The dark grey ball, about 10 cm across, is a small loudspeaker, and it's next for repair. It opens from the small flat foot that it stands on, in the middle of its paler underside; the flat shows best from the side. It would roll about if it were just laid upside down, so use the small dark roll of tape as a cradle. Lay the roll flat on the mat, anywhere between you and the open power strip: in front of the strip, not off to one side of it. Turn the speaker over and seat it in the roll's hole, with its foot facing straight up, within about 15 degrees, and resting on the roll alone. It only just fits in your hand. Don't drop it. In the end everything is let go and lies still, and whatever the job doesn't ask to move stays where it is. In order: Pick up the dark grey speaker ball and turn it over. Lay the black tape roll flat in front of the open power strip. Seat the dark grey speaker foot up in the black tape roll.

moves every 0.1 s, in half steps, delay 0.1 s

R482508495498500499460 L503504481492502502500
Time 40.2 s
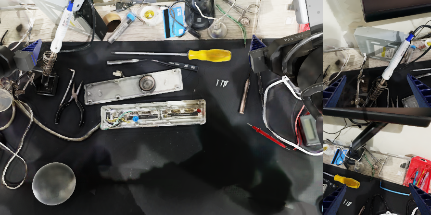C573 R532633316481560578597500524104e557602201 L398633323514560579598501482103e382626216

R466516491496500500460 L506510463484504505500
R444524486494500499472 L510508448480506507500e452488513
R436526484494500499492 L510510439477508508500e439484517
R448518488 L507508458485506508500
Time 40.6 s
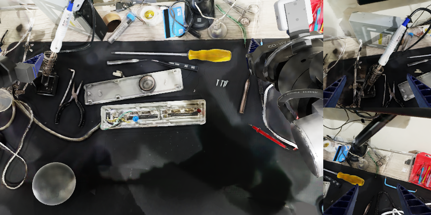C573 R525637314483563576597499523063e555605202 L399636314514570570598502479103e378625218

R451518490496500500500 L508506464484504505500
R442526485492502498500 L508510452478506507500e459482526
R428528482491500500500 L510508448480508507500e449478527
R456516490 L504506468489506508500
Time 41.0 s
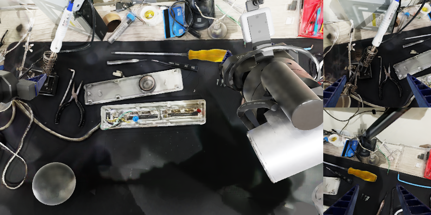C573 R514642311484567573598500522063e550610205 L400638304513580559597503475103e370622222

R456516490496498500500 L507506470488504505500
R446522487495500497500 L507510456481504506500e399434541
R428528482494500499500 L507510449479508509500e399420548
R450518487 L504506468487506507500
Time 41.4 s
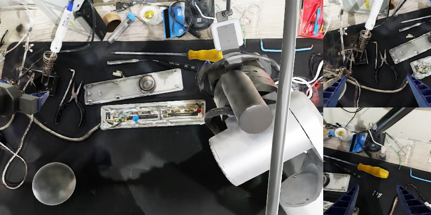C573 R504646308485570570598499521063e544614208 L402640296511587548596503472103e357613228

R452518488495498502500 L505506469487506507500
R446524487494500499500 L507510454481506506500e460444540
R433530482492500498500 L505512448480506507500
R453520486494500499500 L504508468487504507500
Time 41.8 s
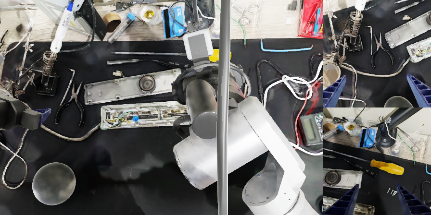C573 R494650305486572568598499521063e537618211 L403642287509593536595504468103e347603235

R454520489496500500500 L506506467486506506500e486462531
R446526487494502499500 L506510455481506506500e485454537
R431532481491500500500 L506512451480506507500
R456520488 L504508468487504507500
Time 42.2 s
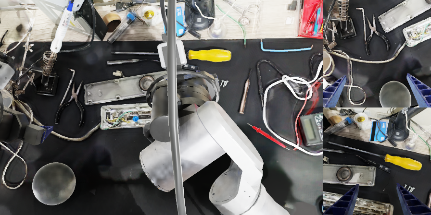C573 R483655303487575565598500520063e529622213 L404644278506597524593504465103e344595242

R456522488 L505508466486504506500e499474527
R448530488498500499500 L506512451478506507500e501470532
R433534485e471506516 L507512449477506508500
R439534490e479502523 L508516443477506508500
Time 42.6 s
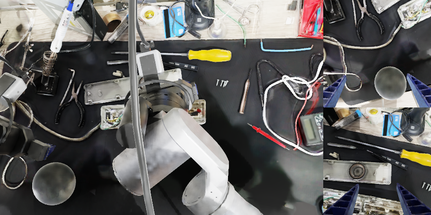C573 R472660300487577563598500520063e522624214 L405647268501599511592503461103e345591247

R447534497 L508520438475508509500
R461528497 L505516448478506507500e513486527
R477522501 L505516462484504505500e509486521
R486518506e505494528 L502518467486504506500
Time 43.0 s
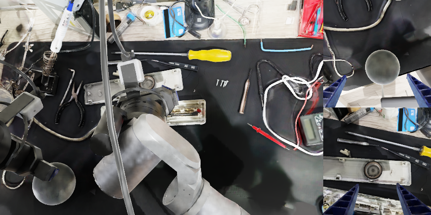C573 R463666300487577563598500521063e518625217 L407650257497600495590501457103e348590252

R489516508e513492532 L502516471488504505500
R494512508 L503514477491502504500e505484516
R494510503 L502510483492502502500e500472521
R497506501 L498510492
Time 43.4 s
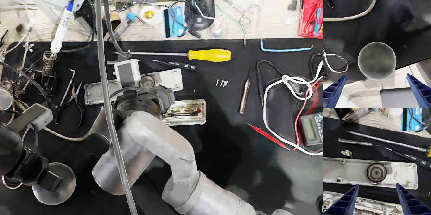C573 R461669301487577563598500521063e519624221 L407653251493599487589500455103e350589255

Re510494519 L499510493
Re513492523 L499510493
L500512491497500501500e499472515
L500512491e500464521
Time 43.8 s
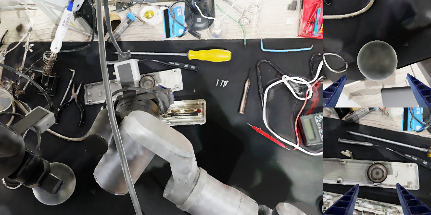C573 R461669301487576563598500521063e520623223 L407655250493599485589500454103e350587256

L496510495
L499506497
Re506494514 Le502486510
Re506494514 Le500484509
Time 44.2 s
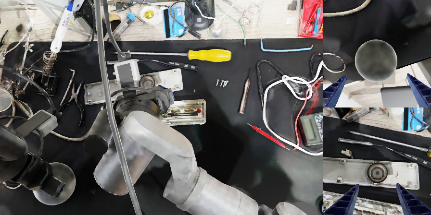C573 R461670301487577563598500521063e521623223 L407657249492599485589500454103e350583258

hold
hold
hold
R499510506 L496514495
R496518512 L493528492
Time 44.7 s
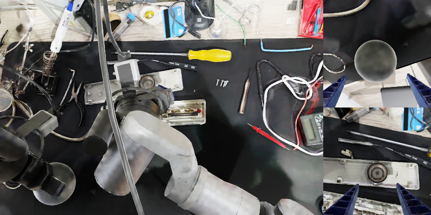C573 R461670301487577563598500521063e521622224 L407657249493599485589500454103e350582259

R495526518 L490544485
R492528523 L490552485e498510492
R495528522e496494525 L492554485e501512494
R497526523e499492527 L491550491
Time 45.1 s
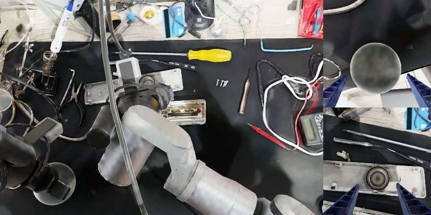C573 R460675305487577563598500521063e520622226 L406666247493599485589500454103e349584256

R497520519 L496540491
R497516514 L498532492
R495510509 L498520495
R497506505 L498512495
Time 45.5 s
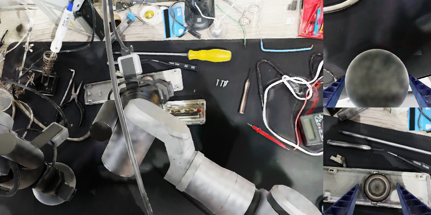C573 R459679308487577563598499521063e520621229 L405674245492599485589500454103e349587255

R498502504499500502467 L501504498498500499480
R499500502499500502467e504494514 L501502498498500499480
R501498503500502500480e505494512 L500500500500500500488
R499498502500500500488 L500500500500500500488
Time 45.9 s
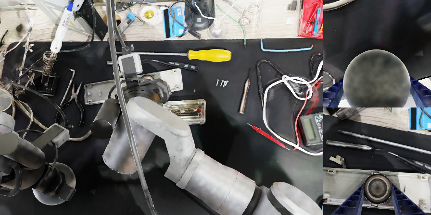C573 R459680309487577562598500520043e520621230 L404675245492598484589500454097e349587255

R497500501500500500488 L500500500500500500488
R497500501500500500488
R500484500 L502484501
R500470500 L502468501
R498454504 L501450503
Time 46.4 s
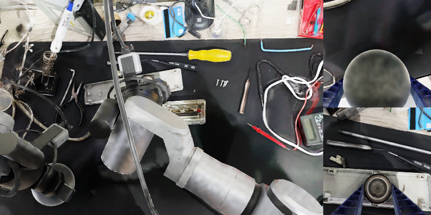C573 R459678308487578562598500520043e520620231 L404673245492598484589500455097e349587255

R500446504 L501442503
R498442504 L503440504
R499444502 L503440504
R499466502 L503464504
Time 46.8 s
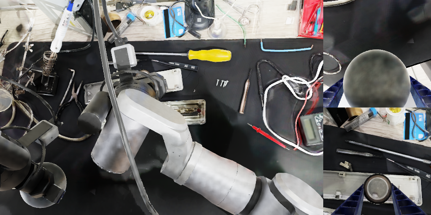C573 R459668308487578562598500520043e520619233 L404662244492598483589499455097e348582257

R500488504 L503488504
hold
hold
R510498478497494501490
R516498457494488503490
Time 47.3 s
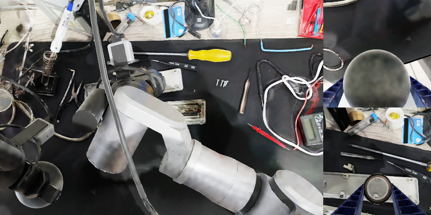C573 R459665308486577562598500521043e522619234 L405659245492598484589499455097e348580258

R522498442493484505490
R523496435493480505490
R517496452494486503490 Le502484510
R514498453498486504490 Le503482511
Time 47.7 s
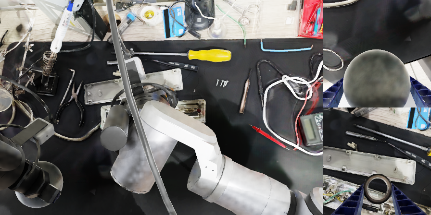C573 R463665296478580555594504533043e533617228 L405658245493598484589499455097e348579258

R516500441499480502490
R519504431497480501490
R514504432499480502490
R514510428502478501490
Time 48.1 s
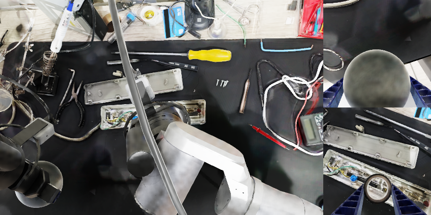C573 R467665285470580551589505545043e543613220 L405658245492598484589500454097e348578259

R513512430503478499490
R512520431505480498490
R509528432507480499490e531476433 Le502486508
R508528443503486499490 Le502486508
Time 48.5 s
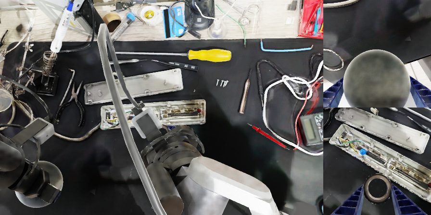C573 R470668272462578549581502558043e552608210 L405658245493598484589499455097e348577259

R506534460503490499490
R503544470505490498490
R506548476
R505540487
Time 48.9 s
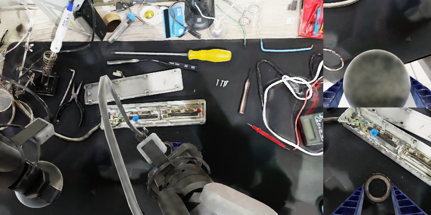C573 R471676264459577549576500565043e554606201 L405658245492598484589500454097e348576260

R500524496
R500514496
R498504499500500500523 L508492502495494493490
R498502499500500500523 L515482506491488484490
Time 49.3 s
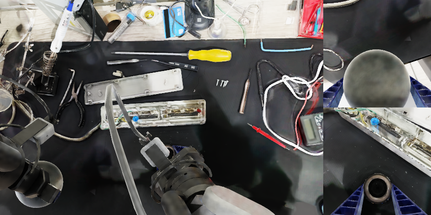C573 R471680264459577549576499565046e554606201 L405658245494598483589498455097e347575259

R499484497496498500517 L522474514489482478490
R499466497490496497500 L526468514484478475490
R496452503483490498500 L529468518485478474490
R495450504474486497500 L528470520486476475490
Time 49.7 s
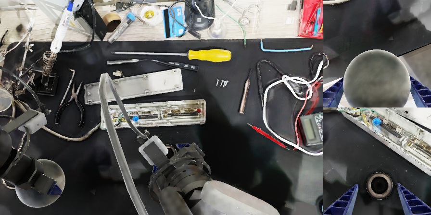C573 R471676262459581542575503566065e555604205 L410652246512595473592479467097e341569254

R498448512476484503500 L527470517485476474490
R497446514478482511500 L529470518485478474490
R501450514482482517538 L529472518485478474490
R502452517486484522538 L529472518485476474490
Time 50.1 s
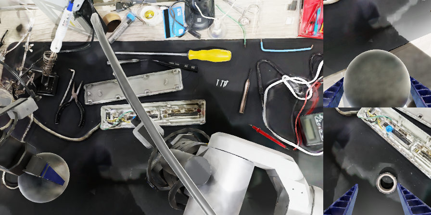C573 R470666261450584520564521573072e560596220 L417645248536587465589458486097e336565248

R501454514488488527524e528448508 L529472518484476475490
R500454513490488531506 L531472519484478475490
R502458513493490530500 L531474519485478474490
R502458513493492530500 L531476519485476474490
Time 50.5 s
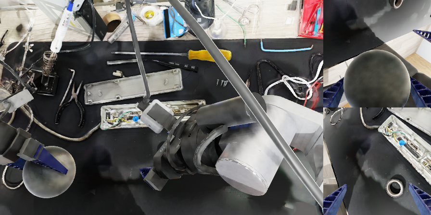C573 R469656263431572505548540578102e566586223 L424638251557573463580440506097e334566244

R501456512494492533500 L531476519484476475490
R501458512495494534500 L532476517484478475490
R499458511496494532500 L535478519485478474490
R495458509496494532500 L535480519485478474490
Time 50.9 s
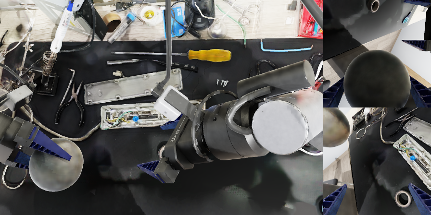C573 R468646264415553497531553579102e566586221 L431633255575556466565428525097e333569241

R491456509495494534500 L535480519482478474490
R489458508495494534500 L536480517482478474490
R487458507497494535500e464558490 L535482519485478474490
R486462506497496535500e459564487 L536484517485480474490
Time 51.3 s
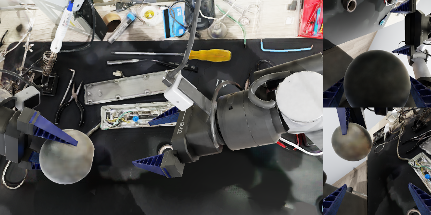C573 R465636265405530491511560579102e563593219 L438628258589536473545422543097e333576238

R490476506498500521500 L521492511490488485490e507538483
R491482504500498516500 L518494509491488486490
R487478500500496521500 L520492513492488485490
R486480501499498520500e459546492 L519494510491488486490
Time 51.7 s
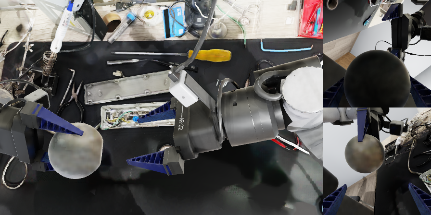C573 R463631265402513488498561579102e557602218 L443626261595523480530421553097e334584234

R490484502500498513500e459544487 L517494511492490489490
R492486502501500512500 L514496508494492490490
R492490502499500511500 L512496507496494491490
R491492500497498510500 L511496506495494493490
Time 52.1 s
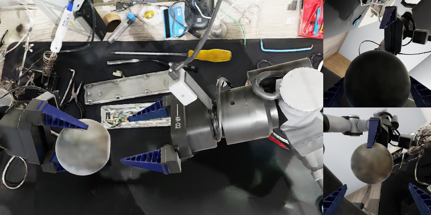C573 R460628265401503487491561579102e550609217 L447625262598514486520422559097e336589232

R492492498499498511500e463530494 L511496506495494493490
R490492497499498511500e457534491 L511496506496494491490
R495494502499500506500 L508498506498496495490
L503500504
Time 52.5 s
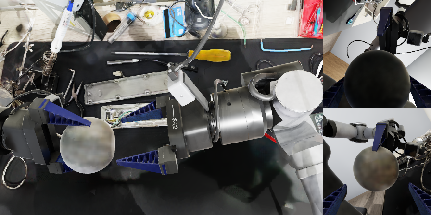C573 R458626265401495485485560578102e544613216 L449625263599509489514423562097e337592231

Re492506498
Re492506498
hold
hold
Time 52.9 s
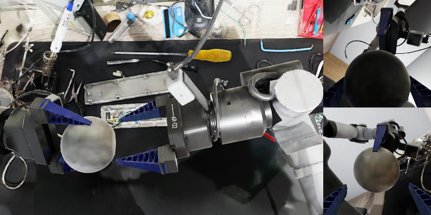C573 R458626265401495485485560578102e543614216 L449625263599509490513423562097e337592230

hold
R487496500
R471492498
R458490493
R451492490e462524491
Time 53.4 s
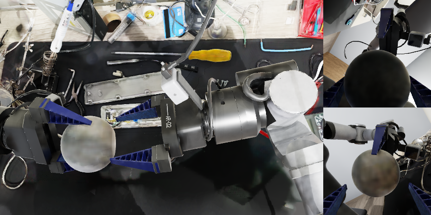C573 R455625265401496486486561578102e541615216 L449625264599508490513423562097e337592230

R451494490e456528490
R455492494
R466496495
R470496493
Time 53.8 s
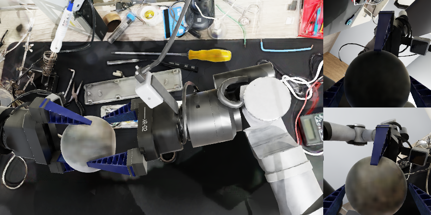C573 R445624264401496486486561578102e535619215 L449625264599508490513423562097e337592230

R480498496
R488498496e480510494
R495498497500500500481e483508493
R498496499502502501481
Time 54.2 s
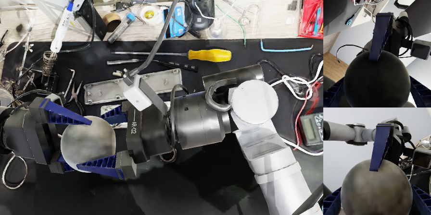C573 R442624263401495485485561578100e533620215 L449625264599508490513423562097e337592230

R500500500502500501487
R501500503500500500487
R501500503500500500487
L500498500498500499514
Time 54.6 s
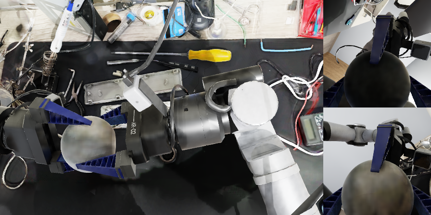C573 R442624263401495485485561578098e532621214 L449625264599508490513423562097e337593230

L500500500498500499507
L500500500500500500505
hold
hold
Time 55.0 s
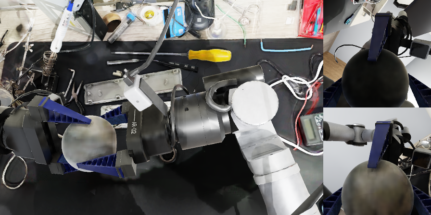C573 R442624263401496486486561578098e532621214 L449624264599508490513423562102e337592230

hold
L481500501
L462498503
L443498508
L432496509
L453498507
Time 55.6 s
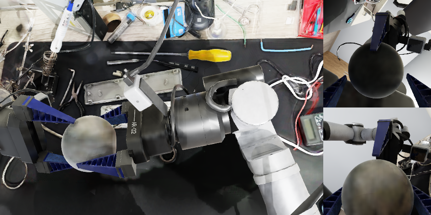C573 R442624263401495485486561578098e532621214 L441623264599508489513423562102e335589228

R505506498498502490490 L454500505504494514500
R512512499495504479490e515494490 L439496504508492523500
R516516500495506470490e525490491 L430492503512492529500
R519516499496506469490 L431490502512492529500
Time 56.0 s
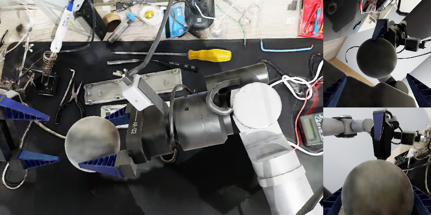C573 R443626263401505487494564577098e534620213 L429623266598520494519422559102e330578225

R513510498500504479490 L460492499507496517500e487448477
R513510498498504478490 L472496497503498511500e493470480
R518518501494506469490 L467494498507496513500
R519518499496506466490 L475498500504496509500
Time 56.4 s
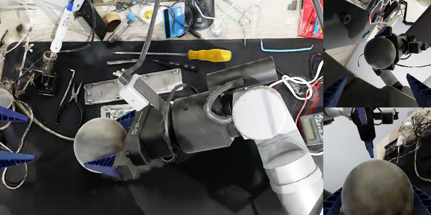C573 R447629263403524491509566574098e540617213 L419621266594533499528422556102e326565221

R517518498496506466490 L495500497
R520516497496504466490
R520516497496504466490
R520518497496506466490
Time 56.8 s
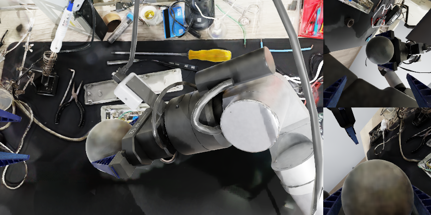C573 R452633263412547493530565570098e546612218 L417621266593535500529422555102e326560220

R520518497494506465490 Le500512491
R519518499495504463490 Le498514490
R521518500497504464490
R521518500496504466490
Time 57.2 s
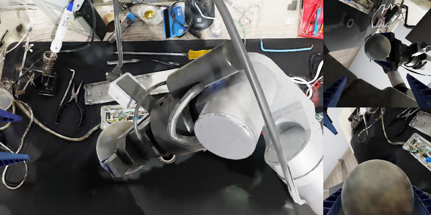C573 R456637262427568494550558564098e548607227 L417621266594535501529422555102e326562219

R521518500496504466490
R521518500496504466490
R519518499496506466490
R521518500496506466490e489460567
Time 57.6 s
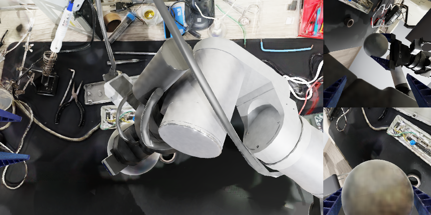C573 R461641262447584493566547559098e546603238 L417621266594535500529422555102e326562219

R521518500494504465490e487450570
R524520502495506463490
R521520502495506463490
R521520502494506465490e464462558
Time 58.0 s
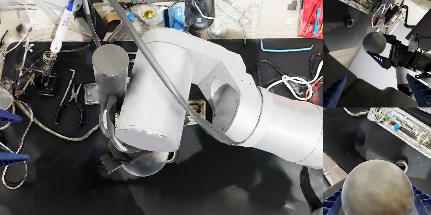C573 R465644261469595490578531554098e541596251 L417621266594535501529422555102e326562219

R521518502496506466490e469454554
R518512505498502478490
R512510502498502483490 Le499510493
R514512503497504480490e479468530 Le499510493
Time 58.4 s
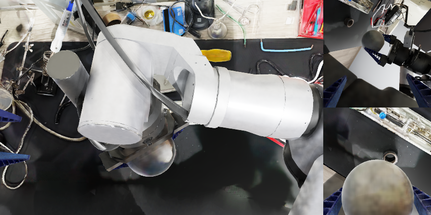C573 R469647261488599488585517551098e535590260 L417621266594535500529422555102e326562219

R512510502497504480490e480458533
R514508508500504484490
R512510504499504486490
R511510501498504483490e479470523
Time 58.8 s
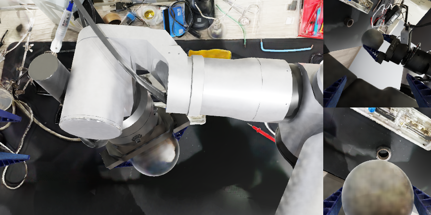C573 R471648261500599485587507548098e530585265 L417621266594535500529422555102e326563218

R511510501498504483490e477462526
R511506506501502489490
R505504503
Re500490504
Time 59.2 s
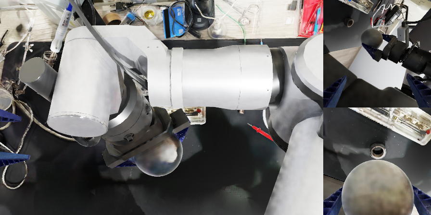C573 R472650261508598484588500547098e527581268 L417621266594535500529422555102e326563218

Re501490503
R503500504
R503500504
hold
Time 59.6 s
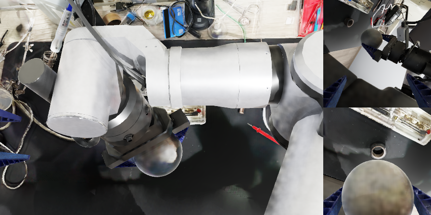C573 R472650261509598484588500547098e527580269 L417621266594535500529422555102e326563218

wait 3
R501516503
R501534503
R502550501
R500556500e494500503
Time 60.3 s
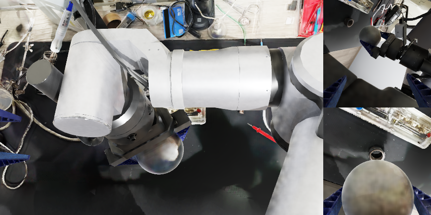C573 R473654262508599485589500546098e527581268 L417621266594535500529422555102e326563218

R500558500e493498505
R504554502
R501544498
R500534496
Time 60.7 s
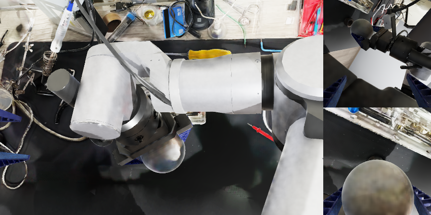C573 R472665263508598485589500546098e526583268 L417621266594535500529422555102e326563218

R501520498
R501512498
R499506497498498499514
R499502497498498499506
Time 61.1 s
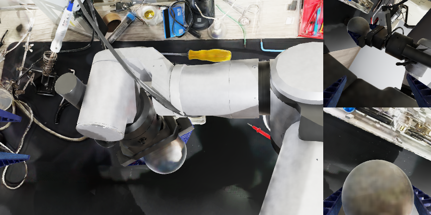C573 R473669263509598484589499546098e525585267 L417621266594535500529422555102e326563218

hold
hold
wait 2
R500488500
R498476504
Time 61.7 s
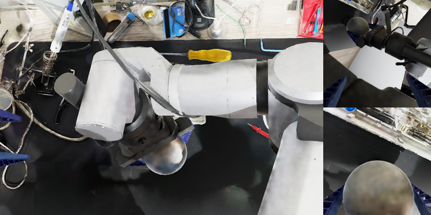C573 R473669262509598484588500547102e525584267 L417621266594535500529422555102e326563218

R494460508
R494450511
R493436512e503454515
R492428514e502446517
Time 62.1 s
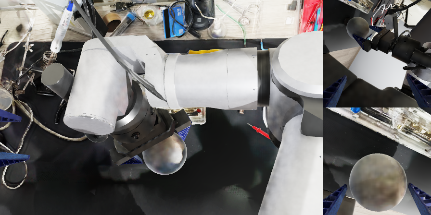C573 R472661263509598483588500547102e525580269 L417621266594535500529422555102e326563218

R491430516
R493434512
R494446511
R494454511e501452507
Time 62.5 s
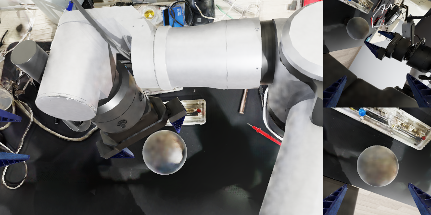C573 R471647266509598483588500547102e524571272 L417621266594535500529422555102e326563218

R497476505e502462505
R502492505
hold
hold
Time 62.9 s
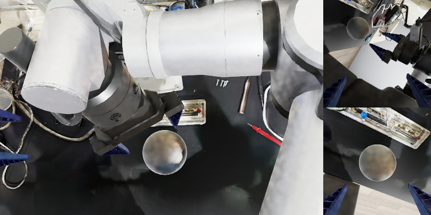C573 R470642267509598484588500547102e524566273 L417621266594535500529422555102e326563218

hold
hold
hold
hold
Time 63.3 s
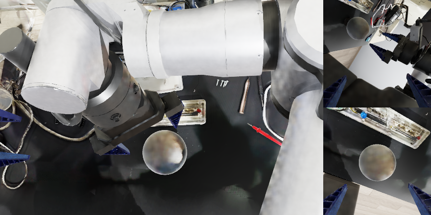C573 R470642267509598484588499547102e524566273 L417621266594535500529422555102e326563218

hold
hold
hold
hold
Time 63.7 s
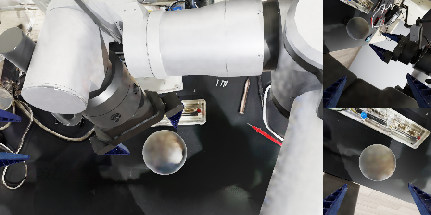C573 R470642267509598484588500547102e524566273 L417621266594535500529422555102e326563218

hold
hold
hold
hold
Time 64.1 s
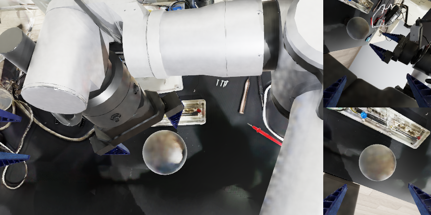C573 R470642267509598484588500547102e524566273 L417621266594535500529422555102e326563218

done
